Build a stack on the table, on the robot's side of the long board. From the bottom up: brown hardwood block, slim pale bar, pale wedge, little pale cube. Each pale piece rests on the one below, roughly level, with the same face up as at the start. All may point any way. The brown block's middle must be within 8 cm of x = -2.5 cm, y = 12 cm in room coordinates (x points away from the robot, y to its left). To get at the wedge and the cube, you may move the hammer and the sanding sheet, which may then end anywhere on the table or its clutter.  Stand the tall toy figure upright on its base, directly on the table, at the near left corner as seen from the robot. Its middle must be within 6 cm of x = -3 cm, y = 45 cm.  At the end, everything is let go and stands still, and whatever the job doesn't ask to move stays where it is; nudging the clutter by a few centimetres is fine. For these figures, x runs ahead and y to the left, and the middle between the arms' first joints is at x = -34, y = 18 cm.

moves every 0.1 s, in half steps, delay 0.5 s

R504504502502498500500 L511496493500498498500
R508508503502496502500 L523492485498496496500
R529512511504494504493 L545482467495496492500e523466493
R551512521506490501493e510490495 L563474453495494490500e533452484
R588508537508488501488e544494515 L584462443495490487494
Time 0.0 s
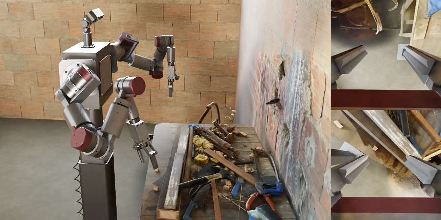C520 R484683582528596498551483415082e442639540 L510682817500600502491502400082e488634855

R622502545508488503492 L595458431492488485494
R626498553510486503487 L596460425492490485493
R618496552512484501491 L597464427492490485500e537458452
R616498550512486503487 L596470425492490485495e533460452
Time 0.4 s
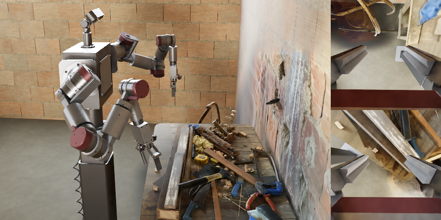C520 R489685584527596502556486418079e443640541 L516680811503600500493500400082e491631852

R612502548510486503492 L597474429492488485500
R608514547510488501490 L599482427492488485495
R601524543508490501494e557496576 L596488425495490487500
R584532537504494502500e547500577 L596494425493490487495
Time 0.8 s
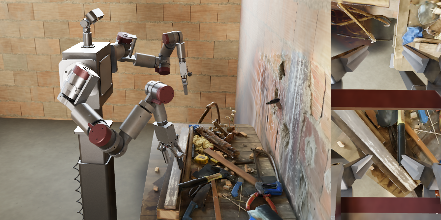C520 R512686592523597511565493424065e456640548 L535673797513599496501495400076e499625843

R571538539 L598498423492490485500
R555536528 L597504427494490485495
R543530522 L595506427494490485500
R530522515 L583504435493490489495
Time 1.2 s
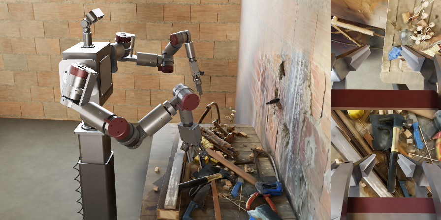C520 R535689601520596520573499432052e468637560 L555669782524597492509489401070e505619832

R519516512 L574504440495492490500
R509506507 L561500453497494490500
L548500463497496492500
L531500472497498494500
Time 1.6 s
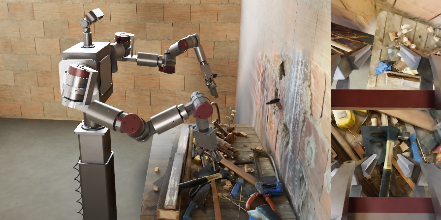C520 R549697606519596521574500433051e475637572 L576669766535593489515482403065e508616818

Re500506516 L520500482498498496500
Re500506516 L511500493
L504498500
L502498504
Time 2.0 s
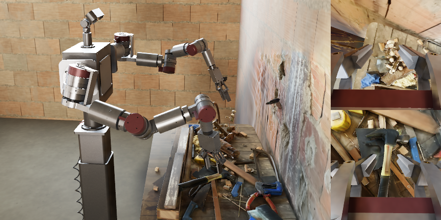C520 R552700608519596521574500433051e477637576 L591670755542590487519477404062e509613805

L502498504
hold
hold
hold
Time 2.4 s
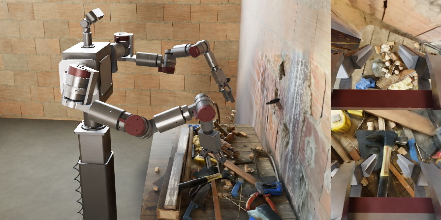C520 R553699608520596521574500433051e477637578 L594671752544589486520476405062e508612801

hold
hold
R500506500500506500500 L502514498500502500493
R500512500500512500500 L504528496500504500493
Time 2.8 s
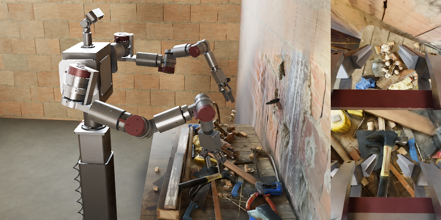C520 R553699608520596521574500433051e477637578 L594670752544589486520476405062e508612801

R500522498500516500491 L506544495500504500490
R500526498500520500491 L510550495500506500494
R498526498500510500494 L513548495
R500526500e494516517 L515542492
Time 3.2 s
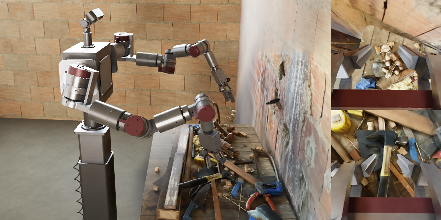C520 R553700608520596521573500432051e477638578 L595670752544589486519475405061e508612801

R500522500e496512519 L511532493
R498520502 L510524495
R498512500500500502460 L506514495500500500460
R500502500500500500460 L500504496500500500460
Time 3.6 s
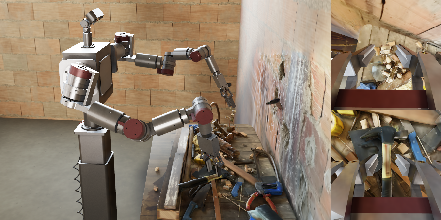C520 R553704608522596519565500424043e475641578 L597679751545588485516476404051e508615800

R502498500500502500470 L498500500500500500462
R500500500500502500473 L500500500500500500474
R500500500500500500473 L500502500500500500474
R500502500500500500473 L500500500500500500474
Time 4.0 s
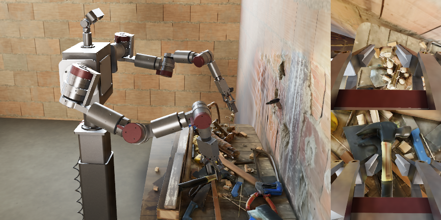C520 R553708608522596519565500424036e474644580 L600685750544588485516476404044e507616796

hold
hold
hold
R500490500 L500486500
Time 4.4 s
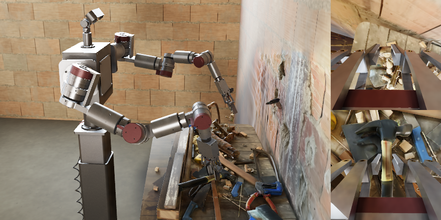C520 R553708608522596519565500424028e474644580 L599685750544588485516476404026e506616795

R500482500 L500470500
R500476496 L500438500
R503470494 L502412500
R505466491 L486406500500504500490
R505462487 L468412499500508500490
R505472469502504498490 L434446507500524498490
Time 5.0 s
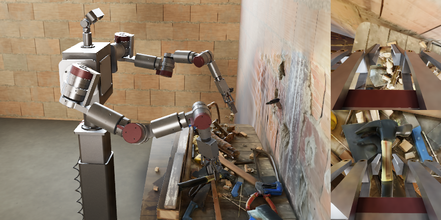C520 R552708608521596519565501424028e474644580 L599684750544588485516476404026e507615795

R507484455504508496490e491504487 L409474518500536498490
R508492443503508494490e486508483 L390496526500540500490
R505498439502508496490 L380504527500542502490
R506500429504510496490 L378508525500542502490
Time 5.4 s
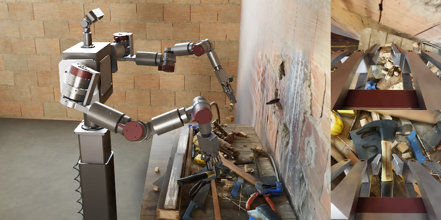C520 R552702607521596519565501424028e475641580 L597667750543589485513477404026e508609798

R510498423505510493490 L378504523500542502490
R509500421503510494490 L376504524502542500490
R508500423503510494490 L376504522500542500490
R508500429503510494490 L376504524500542502490
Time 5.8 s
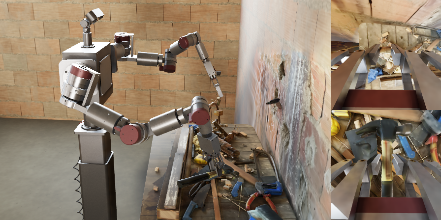C520 R554699598525595520561501421028e474641576 L576661751539588473487476404026e508615817

R509502431504510496490 L378502521500542502490
R507504437504508496490 L375502520500542500490
R506504443504508496490 L375502520500542500490
R505512457502506496490 L387512518500540502490
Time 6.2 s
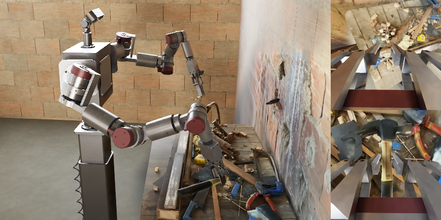C520 R556699583530593521556500417028e470641569 L550661755528588462456477413026e504622833

R503520470502504498490 L397518515500538502490
R500524482 L431542512500524500490
R503526488 L458566507500510500490
R501524494 L479584506e456562517
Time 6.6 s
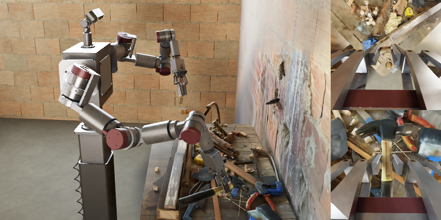C520 R557699569535591521551501414028e468640563 L523661759514588455430477432026e499626842

R500522500e495514509 L492592505e449564514
R500520500e495514511 L494570503
R500518502 L492542501
R500514502 L496524500
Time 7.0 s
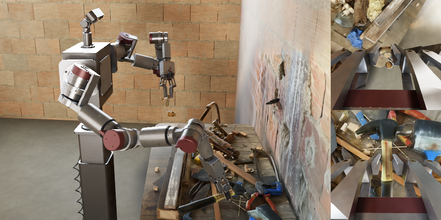C520 R558704563536591521549501413028e466640561 L505667761503588453416477450026e494632848

R502512500 L498516500
R502506500500502498519 L500508500500500502524
R500502500500502500519 L500504500500500500524
R498502500500500500516 L500500500500500500520
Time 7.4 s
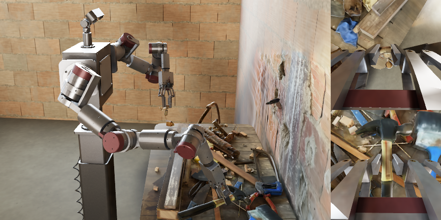C520 R558708562537591521548501412028e465641562 L504682762503588453416477450026e485642851

L498500500500500500505
hold
hold
hold
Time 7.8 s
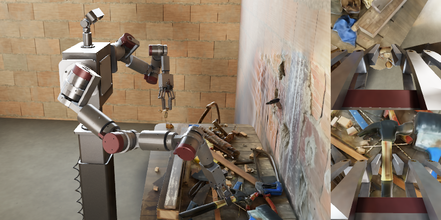C520 R559709562538590521548500412035e465642562 L503685762503588453416476450037e484643852

hold
R500486500500496500500 L501488506
R498472500500492500500 L501478512
R501446508498486500500 L501454524
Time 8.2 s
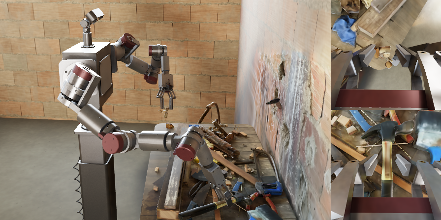C520 R558709562538590521548500412045e465643562 L503685762503588453416476451049e484643852

R500430514498482500500 L500434534
R499442542500478500500 L503428550
R493464567500476500500 L507430562
R488486598500474500500 L511454581
R483500619500470500500 L515478597
R480504627498468502500 L512492595
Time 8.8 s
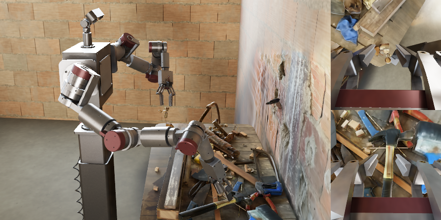C520 R558702565535590524555500417045e467639562 L502678766502589453416476451049e485640854

R480504629498470502500 L509496587
R480502631500470500496 L508496570
R480504631500468500500 L506498556e476502517
R482506629500468500495 L502498538e485504510
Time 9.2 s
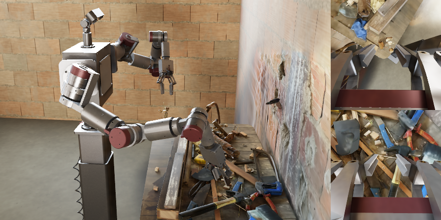C520 R556695580531591529569500428045e471638566 L504666780503588453415477452049e483633862

R482506629500470500500 L501500524
R488512614500474502500 L501500512
R495520599498476502500
R500520578498480500500
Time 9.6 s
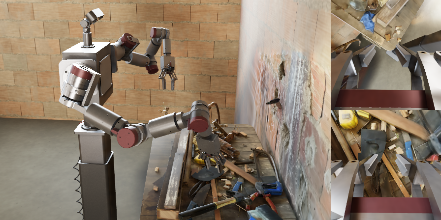C520 R551696606522591534584500445043e473641577 L506665797503588453416477451049e473631871

R503520564500484500500
R503516544500490500500
R501510528500494500500
R501506512
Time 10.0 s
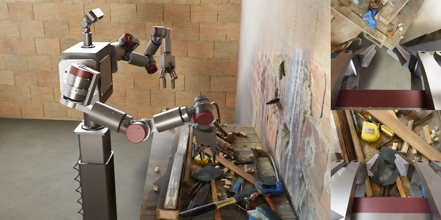C520 R548699631514591538593501464040e477641589 L507665801503588453416477451049e471631872

R500500504e499500512
Re497502510
hold
hold
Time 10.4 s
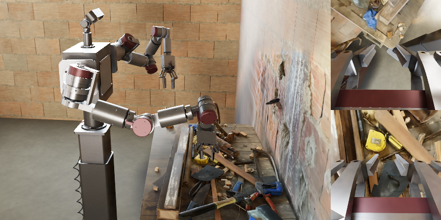C520 R548703642510592539597501474040e479638596 L507665801503588453416477451049e471631872

hold
hold
hold
R500510504500500500479
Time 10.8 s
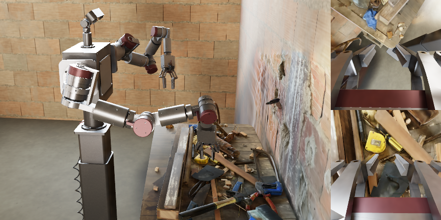C520 R549703643510592539597501475040e480638598 L507665801503588453416477451049e471631872

R503520510500500500479
R501528512500498500468
R501530512500498500479
R499528506500500500491
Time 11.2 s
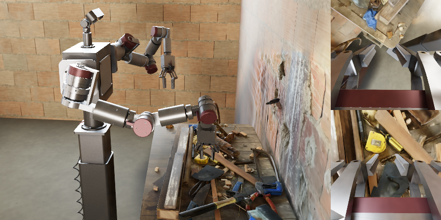C520 R549703643510592539597501475040e479638598 L507665801503588453416477451049e471631872

R498524500
R492514483
R488504467
R488502459
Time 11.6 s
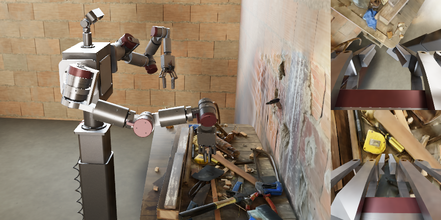C520 R549707645510592539597500475004e479639599 L507665801503588453416477451049e471631872

R487504457
R487502457
R487502457
R490502465e489512491
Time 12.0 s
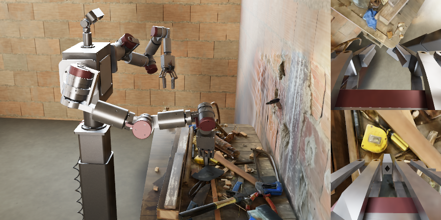C520 R548711644509592539597500476000e478641598 L507665801503588453416477451049e471631872

R491502475e492508497
R495502490
R498502496
hold
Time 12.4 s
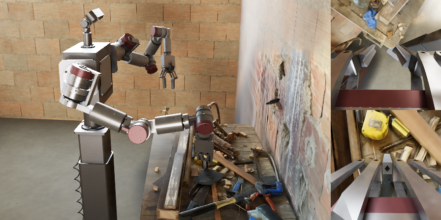C520 R546711635509592539597500476000e476644594 L507665801503588453416477451049e471631872

hold
hold
hold
R500496500500510502500
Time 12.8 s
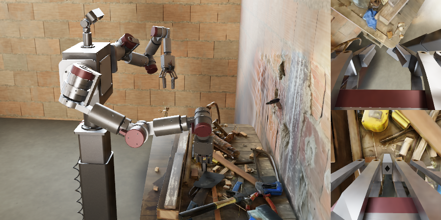C520 R544711631509592539597500476000e474645592 L507665801503588453416477451049e471631872

R500492500498518504500
R500486498495532507514
R498478498493548509506
R494476501491556511518
R492474501489564513513
R488478499489566513528
R484486498491564513521
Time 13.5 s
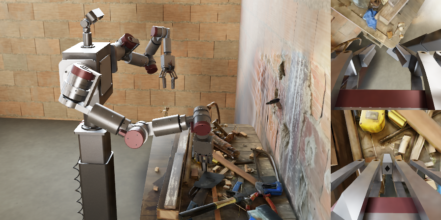C520 R545710630512592536593502464001e474646592 L507665801503588453416477451049e471631872

R479492494491564513530
R473494489489564513520
R471496489491558513526
R471500491493552511517
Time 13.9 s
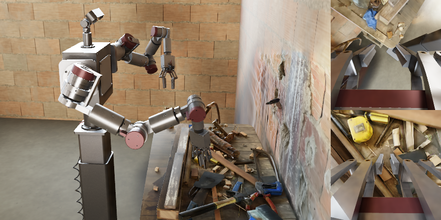C520 R543706629516595525571507430017e473648597 L507665801503588453416477451049e471631872

R477502492493542509519
R483500496495532507511
R492498497496522504510
R494500499498514504505
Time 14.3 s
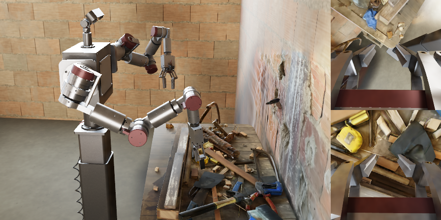C520 R538704627514599508520505402056e472648605 L507665801503588453416477451049e471631872

R498500498498506502500
hold
hold
hold
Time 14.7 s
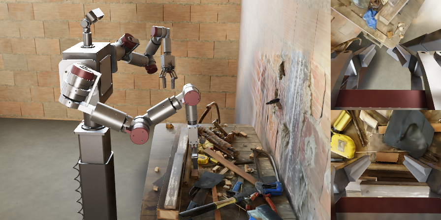C520 R534704625509600500490501401078e473647609 L507665801503588453416477451049e471631872

hold
R500510502500502500500
R500522502500504500500
R500534500500506500500
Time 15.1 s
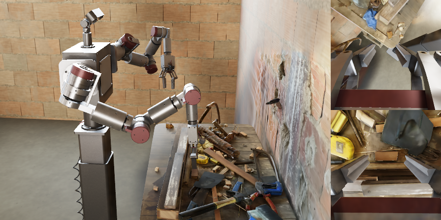C520 R533704625508600499485500401080e473647610 L507665801503588453416477451049e471631872

R498544500500506500500
R498540500
R498532500
R498524500
R498520500
R500512500500500500460
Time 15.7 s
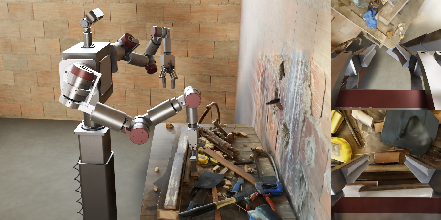C520 R534708625508600499482500402080e472648610 L507665801503588453416477451049e471631872

R498504500500500500460
R500500500500500500460
R500502500500500500460
R500500500500500500460
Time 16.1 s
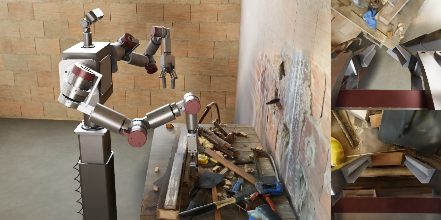C520 R534715625508600498481500402080e470651610 L507665801503588453416477451049e471631872

hold
R498484500
R498468502500498500490
R498434504500494500490
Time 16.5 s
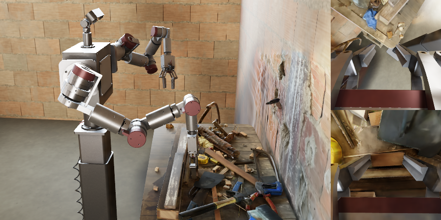C520 R534716625508600499481500402072e469651610 L507665801503588453416477451049e471631872

R499406506500490500490
R492398519502488498490
R483402532502488498490
R470424554500486498490
R459444571500486498490
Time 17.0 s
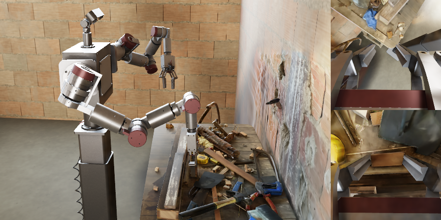C520 R532711625507600499483500401072e471649611 L507665801503588453416477451049e471631872

R443470589500486500490
R433488604500486500490
R426496611500484500490
R424500613500484500490
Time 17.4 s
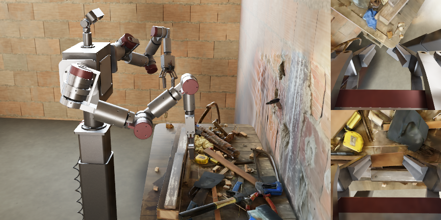C520 R529692630508600500491501400072e475643614 L507665801503588453416477451049e471631872

R424504615500486500490
R422506617500484500490
R432524600500484500490
R443542583502486500490
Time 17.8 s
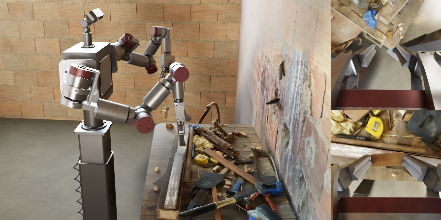C520 R517685649508600501501500400072e472642625 L507665801503588453416477451049e471631872

R460566555500492502490
R475582531e475538489
R486592516e481544472
R494598505
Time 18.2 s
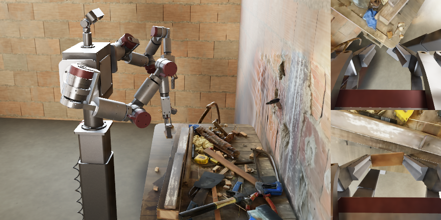C520 R502687672508600501511500401072e463643639 L507665801503588453416477451049e471631872

R496572500
R494544499
R498524498e508510479
R500516500e514506478
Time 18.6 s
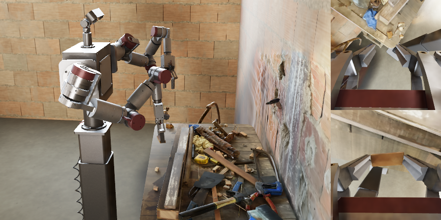C520 R494701684508600502516501401072e454649642 L507665801503588453416477451049e471631872

R504508496500500498514
R502502498500500500511
R500502498500500500509
hold
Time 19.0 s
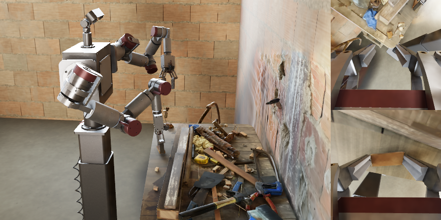C520 R493714684508600502516501401072e451655639 L507665801503588453416477451049e471631872

hold
hold
hold
R502486500500502498500
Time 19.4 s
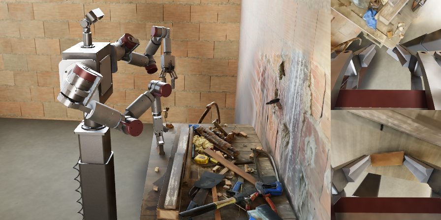C520 R493716684508600502516501401080e452656637 L507665801503588453416477451049e471631872

R504472500500502496500
R508442499501502490500
R512416497502504484500
R523406491502504480500e534474498
R533404488502506478500e542466495
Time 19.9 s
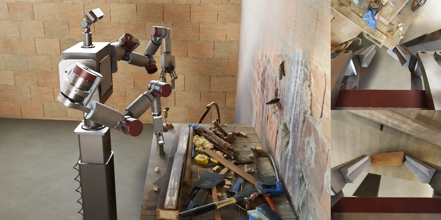C520 R493715684508600502516501401081e453656637 L507665801503588453416477451049e471631872

R554420478500506478500
R569438472500506478500
R588462460502506478500
R601480453501506476500
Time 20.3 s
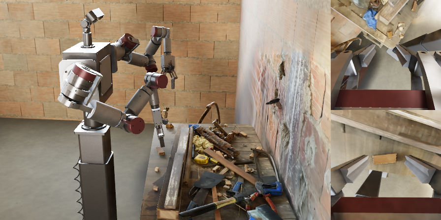C520 R495702683516599502513500401081e455653637 L507665801503588453416477451049e471631872

R609494446502508478500
R613500446502508478500
R617500443500508478500
R613500446500508478500
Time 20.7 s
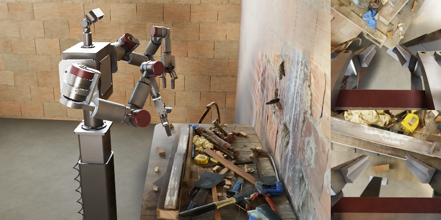C520 R507687678532595502509499400081e462648635 L507665801503588453416477451049e471631872

R613500446502508478500
R613502444500506480500
R611504444500506480500e497512472
R611504444502508478500e494514479
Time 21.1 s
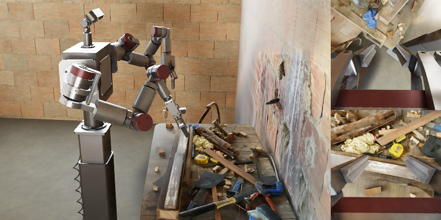C520 R531685668548587501504499400081e467650625 L507665801503588453416477451049e471631872

R603518449502508480500
R601528451500506482500
R595544451499504490500
R590554456
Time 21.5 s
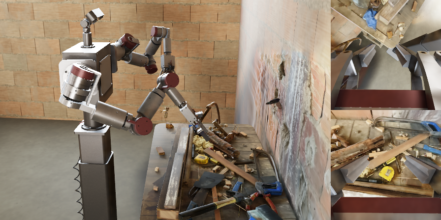C520 R555684658562578499499500400081e469651616 L507665801503588453416477451049e471631872

R578554463
R567556467
R554544476
R544532481
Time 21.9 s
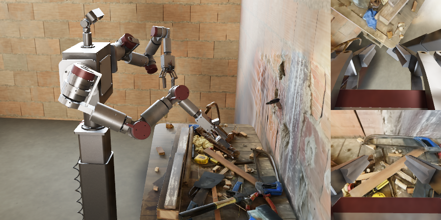C520 R578689647572569497495501400081e469653612 L507665801503588453416477451049e471631872

R529524489
R519512494
R508506497
hold
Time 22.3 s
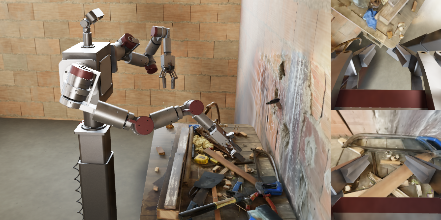C520 R593702639572569496494500400081e473648611 L507665801503588453416477451049e471631872

hold
hold
R504510504
R507520507
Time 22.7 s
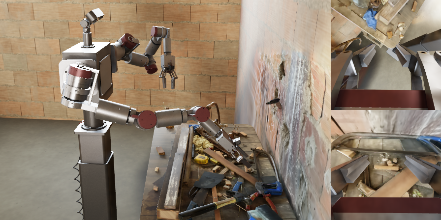C520 R599707636572569495493500400081e476643613 L507665801503588453416477451049e471631872

R505522508
R504524504
R502522502
R498520504
R498512504500500502460
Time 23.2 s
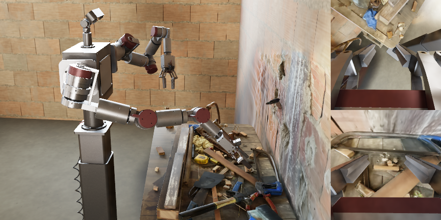C520 R600709636572569495494500400081e476642614 L507665801503588453416477451049e471631872

R500504502500500502460
R502500500500500500460
R502500500500500500460
R500500500500500500460
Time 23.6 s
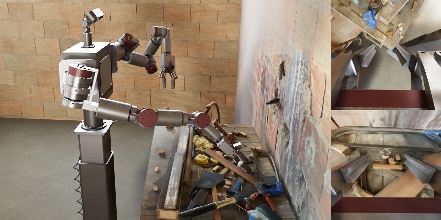C520 R600713637573569496494500400081e477640616 L507665801503588453416477451049e471631872

R500500502500500500460
hold
R498486500
R496472500
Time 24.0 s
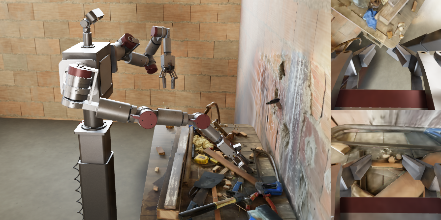C520 R601714637573569496494501400069e477639617 L507665801503588453416477451049e471631872

R475454513500498500490
R452446519500494502490
R431434528500492502490
R419422533500492500490
R410432538502492500490
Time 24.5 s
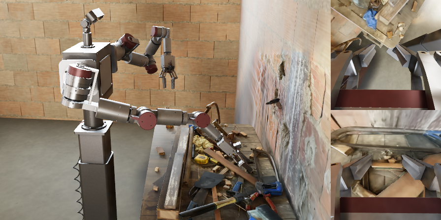C520 R600712638573568496494501400069e476641617 L507665801503588453416477451049e471631872

R406444540502492502490
R398464545500492502490e452536519
R393474548500492500490e448538520
R385492551500490500490
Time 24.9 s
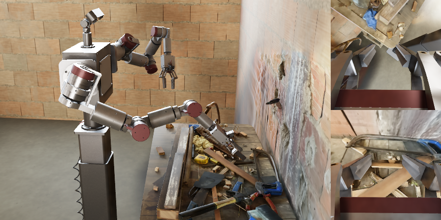C520 R590697642573569499499500400069e468651616 L507665801503588453416477451049e471631872

R383502551500490500490
R381508551500492502490
R381506553500492502490e456528501
R381504553500492502490e463522496
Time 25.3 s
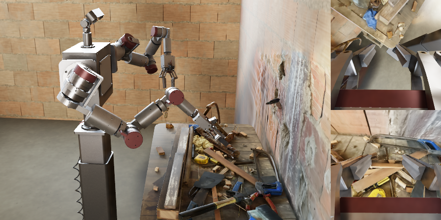C520 R569685652573569505506501400069e459659619 L507665801503588453416477451049e471631872

R385502549498490500490
R385506549500492500490
R385506553500492500490
R400526545500492500490e473514491
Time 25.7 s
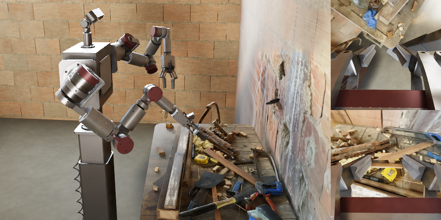C520 R547684662572568510513500401069e448666622 L507665801503588453416477451049e471631872

R416542539500492500490e481516474
R442556522498494500490
R459568514
R475566507
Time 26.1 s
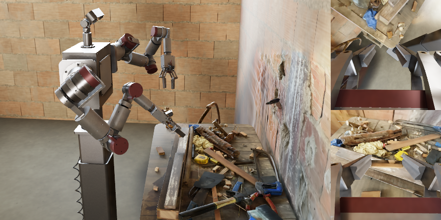C520 R519685676571569515521500402069e437671623 L507665801503588453416477451049e471631872

R486562502e491510469
R496546496e505506475
R504528496
R506512497
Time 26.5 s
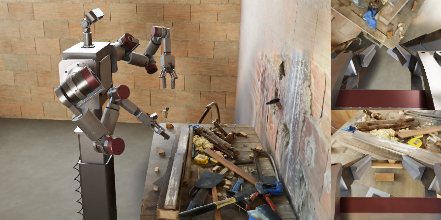C520 R502694685570569520526502403069e430675620 L507665801503588453416477451049e471631872

R506502495
R506498495
R506498495
R506498497
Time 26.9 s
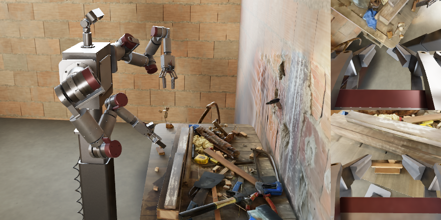C520 R498705686569569520526501403069e427677615 L507665801503588453416477451049e471631872

R506498497
R502498498
hold
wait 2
R500508500
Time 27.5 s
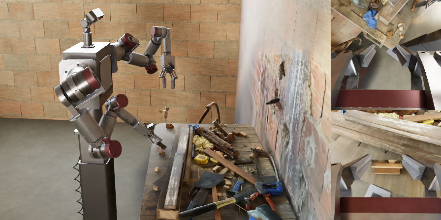C520 R498706686570569519526501403069e427677614 L507665801503588453416477451049e471631872

R500518500
R500520498
R500518498
R500510500500500500514
R500504498498500500514
R500502498500500498512
Re510498497
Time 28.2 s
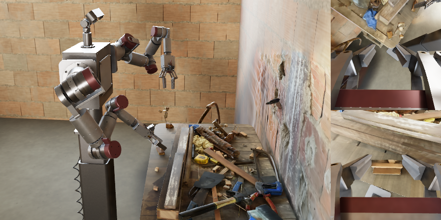C520 R499708686570569520525502403069e426678613 L507665801503588453416477451049e471631872

Re512498501
hold
hold
hold
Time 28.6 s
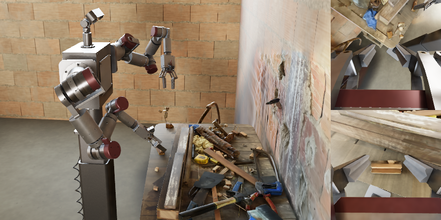C520 R499710685570569519525501403079e426678612 L507665801503588453416477451049e471631872

hold
R500484500498498502500
R502470498496494504500
R506438497497486506493
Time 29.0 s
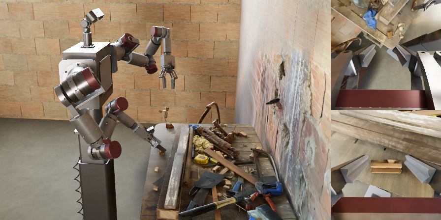C520 R498711685570568519525501403081e426678611 L507665801503588453416477451049e471631872

R510414495495480509493
R526410483495478511486
R539414474495474513490e605452503
R560436455493474513486e606450472
R576452439493474511490
R588474424493474511486
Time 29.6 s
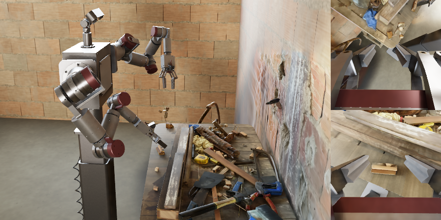C520 R499702683566572521533498406078e433675613 L507665801503588453416477451049e471631872

R597490415491476513490
R603498408491478513486
R605496410493476513491
R604502406493476513487
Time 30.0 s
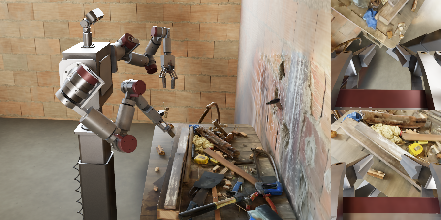C520 R506688679555578530550498414064e450668614 L507665801503588453416477451049e471631872

R602508406493476513491
R589522416495488509493
R575530430498498504500
R560544439
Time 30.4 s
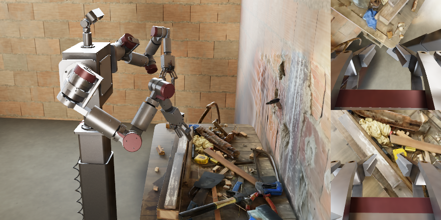C520 R527686660537586534570498429045e465657599 L507665801503588453416477451049e471631872

R550550444
R535552470
R524548495e498506518
R515536504500500500495e498508522
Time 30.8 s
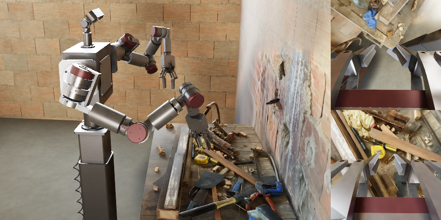C520 R547690642526590535580500440034e475646590 L507665801503588453416477451049e471631872

R505526511500500500495
R503512508
hold
hold
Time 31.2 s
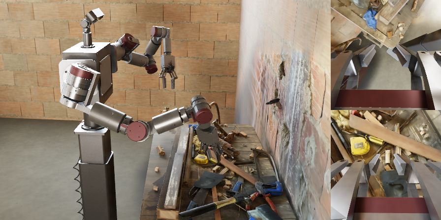C520 R557701633526590535580500440034e475644588 L507665801503588453416477451049e471631872

hold
hold
R500508504500498500494
R501516510500498500494
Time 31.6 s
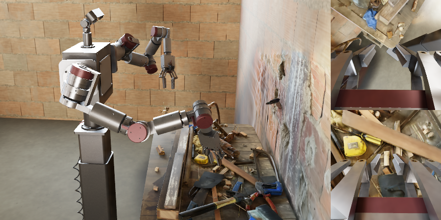C520 R558705634526590535580500440030e475645591 L507665801503588453416477451049e471631872

R503522512
R505524511
R505520510
R505516508
R502510504500500500475
R500504502500500500475
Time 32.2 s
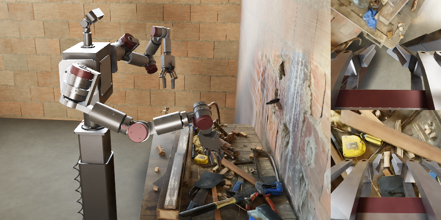C520 R559707636526590535580500440025e475645591 L507665801503588453416477451049e471631872

R500500500500500500485
R500500500500498500485e501500510
R500500500500498500485e499500510
hold
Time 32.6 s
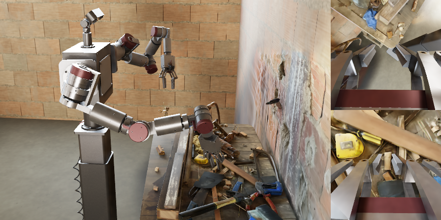C520 R559712637526590535580500440020e475645593 L507665801503588453416477451049e471631872

hold
hold
R496488496
R491476493
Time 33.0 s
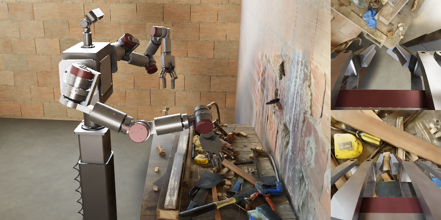C520 R560711637526590535581499441015e475645594 L507665801503588453416477451049e471631872

R481458506500492500490
R470444519500484500490
R455428533500474500490
R448416540500468500490
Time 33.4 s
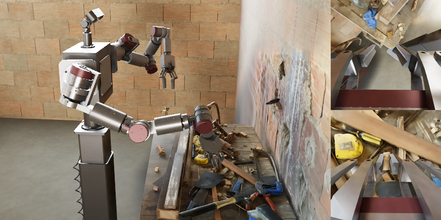C520 R559711637526590535581500441015e475645594 L507665801503588453416477451049e471631872

R437424551500468500490
R430438558500468500490
R417460567502466498490
R406476575502466500490e487522546
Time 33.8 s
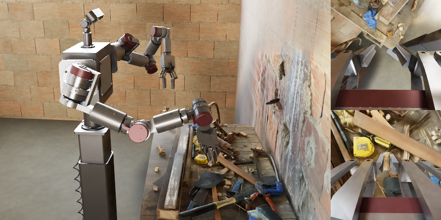C520 R553702640521590537586501449015e476644594 L507665801503588453416477451049e471631872

R400490579500466500490e482524554
R398498583500466500490
R398502579500466500490
R398502579500466502490
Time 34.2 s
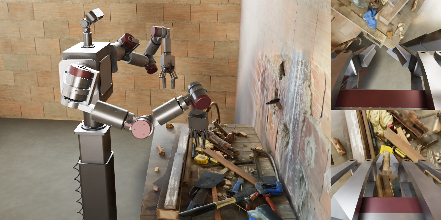C520 R539687651512590541596500470015e477642597 L507665801503588453416477451049e471631872

R407514574502466502490
R417526567502466500490
R439542547500480500490
R458550535500492500490
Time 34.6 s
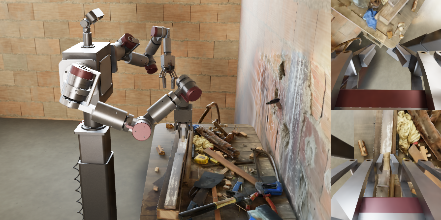C520 R518685667502590543600500496015e474646606 L507665801503588453416477451049e471631872

R472552521
R483548512
R492536505
R496526502
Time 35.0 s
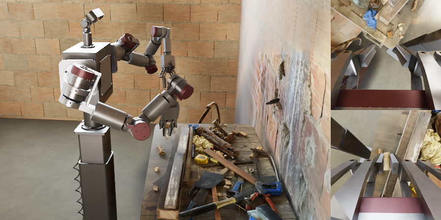C520 R499689682491590542598500520015e469651614 L507665801503588453416477451049e471631872

R500512500
hold
hold
hold
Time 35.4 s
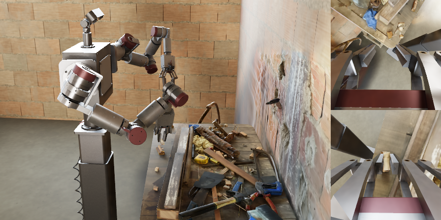C520 R494699686490590542598500522015e464656615 L507665801503588453416477451049e471631872

hold
hold
hold
hold
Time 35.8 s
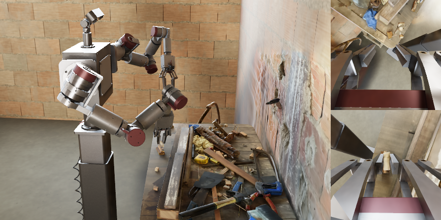C520 R493702686490590542597500522015e462658615 L507665801503588453416477451049e471631872

hold
R502510502
R504518502
R502518500
R500518498
R498512500500502502516
R500504500500502502516
R500500500500500500513
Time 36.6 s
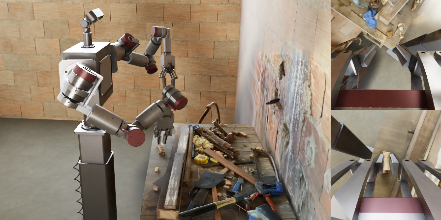C520 R494703686491590542598500522015e462658615 L507665801503588453416477451049e471631872

hold
hold
hold
R501486492
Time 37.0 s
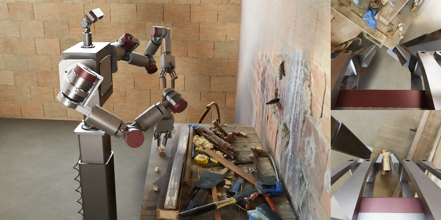C520 R494706686490590542598500522022e461659615 L507665801503588453416477451049e471631872

R504472485
R505458467500504500500
R505448453500506500500
R498470424496522498500
R489492401494538499500
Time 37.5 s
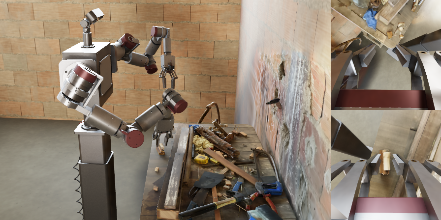C520 R494706686490590542598501522029e461659614 L507665801503588453416477451049e471631872

R481506383492542501500
R478510374490546501500
R481510377492544501500e466522407
R481510383492540501500e469512401
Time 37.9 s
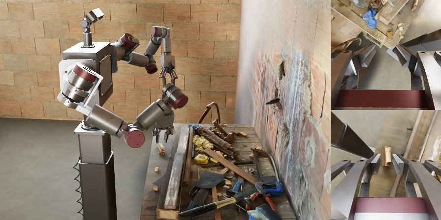C520 R494697678492590543599501516029e463658611 L507665801503588453416477451049e471631872

R487512399492534501500
R487514421494530501500
R493526456496518500500
R500540486498506500500e473504455
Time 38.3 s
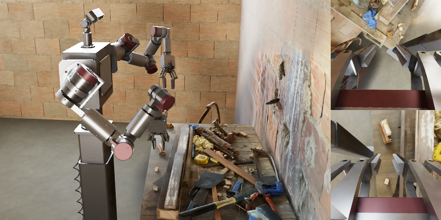C520 R491696658504592539599501488029e457664600 L507665801503588453416477451049e471631872

R500536500e483500458
R502526500
R502512502
hold
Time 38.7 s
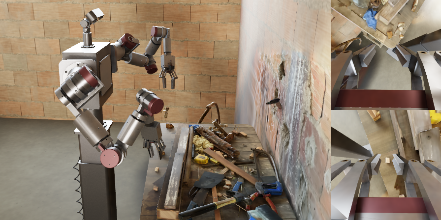C520 R488699637513594532592501460029e449667584 L507665801503588453416477451049e471631872

hold
hold
R502508500500502500500
R502518502500506500500
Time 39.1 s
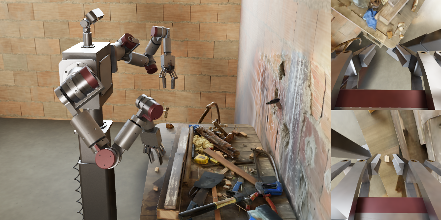C520 R489705636514594532591500459029e445668578 L507665801503588453416477451049e471631872

R502524504
R503524506
R501520506
R501516506e497500490
R500510504500500500470e501498490
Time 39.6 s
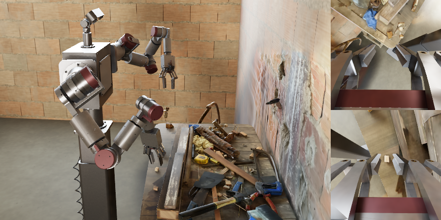C520 R489706636514594531590500457029e444668578 L507665801503588453416477451049e471631872

R500504500498500500470
R500500500500500500482
R502500500500500500488
R500502498500500500488
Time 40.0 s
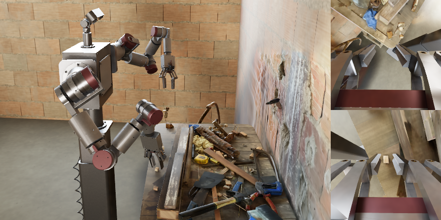C520 R490711637515594531590500456029e442670578 L507665801503588453416477451049e471631872

R500500500500500500488
hold
R498486496
R495472492
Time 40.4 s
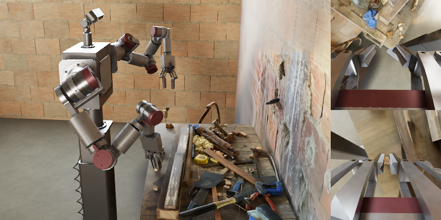C520 R490712638515594531590500456012e442669577 L507665801503588453416477451049e471631872

R500446500500484500490
R503426508500472500490
R510430533502466498490
R512444557502462498490e579452524
R513462597500460498490e580452548
R518476625500460498490
R517488641502460498490
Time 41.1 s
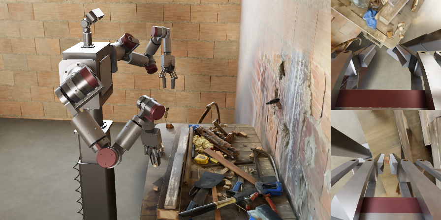C520 R488704637511594531593501463012e448666578 L507665801503588453416477451049e471631872

R516494643502460500490
R511502622500464500490
R509508600500470498490
R505512564500480500490
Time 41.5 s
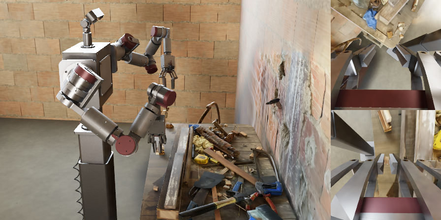C520 R490695651502594533600501491012e463658587 L507665801503588453416477451049e471631872

R502514538500488500490
R502512518e487508526
R501512506e484514520
R494510505
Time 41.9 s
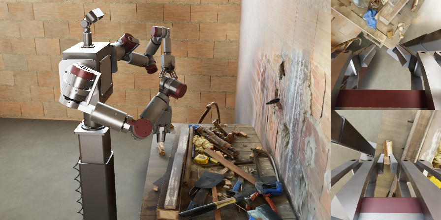C520 R493695678493594533598501519012e472651605 L507665801503588453416477451049e471631872

R496502502
hold
hold
R500510500
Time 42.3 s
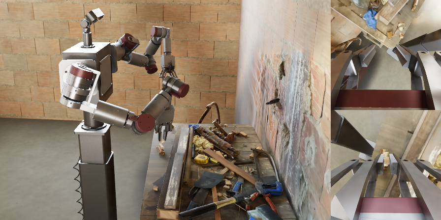C520 R495698685492594532596499527012e472649613 L507665801503588453416477451049e471631872

R498520500
R498520500
R498518500
R500510500500500502516e485512512
R500504500500500502516e486510516
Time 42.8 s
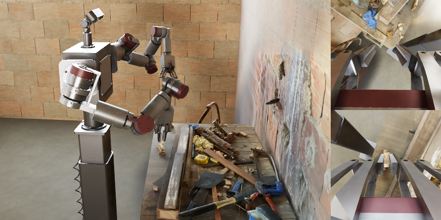C520 R494699685491594532596500527012e471650613 L507665801503588453416477451049e471631872

R496502500500500500513
hold
hold
hold
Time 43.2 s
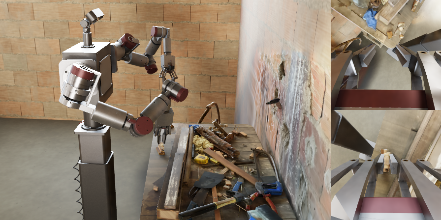C520 R494702686491594532596500527013e470652613 L507665801503588453416477451049e471631872

hold
R500484500
R500468500
R501440494
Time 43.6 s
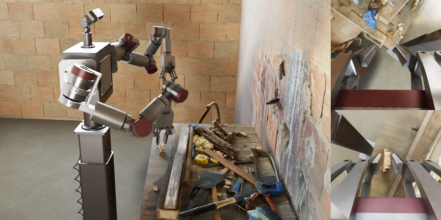C520 R494703686491594532596500527026e468653615 L507665801503588453416477451049e471631872

R498420484
R495430450
R491448418
R491466400
R489474397
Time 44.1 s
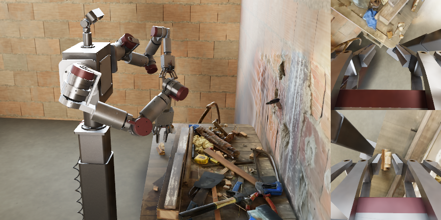C520 R493698685490594532596501527026e470651615 L507665801503588453416477451049e471631872

R491480413
R494484428
R495490452
R497494468e505492457
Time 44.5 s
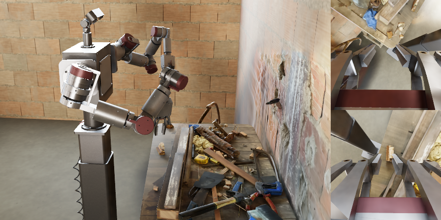C520 R491685673490594532596500528026e473647611 L507665801503588453416477451049e471631872

R498498484e506492467
R503498492
hold
hold
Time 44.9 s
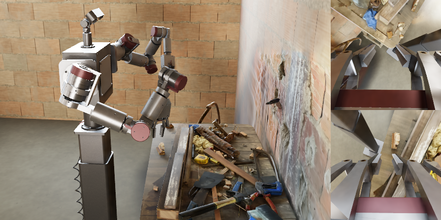C520 R489680657491594533596500527026e474648600 L507665801503588453416477451049e471631872

hold
hold
hold
hold
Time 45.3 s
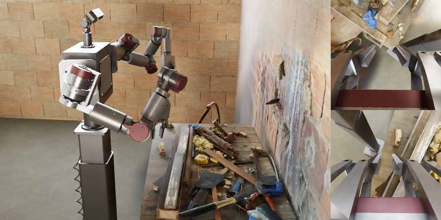C520 R489680653490594532596501527026e474647596 L507665801503588453416477451049e471631872

hold
hold
hold
hold
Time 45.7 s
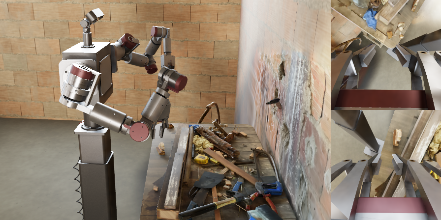C520 R489680653490594532596501527026e474647596 L507665801503588453416477451049e471631872

hold
hold
hold
hold
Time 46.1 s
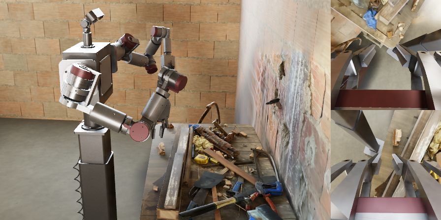C520 R489680653490594532596501527026e474647596 L507665801503588453416477451049e471631872

done
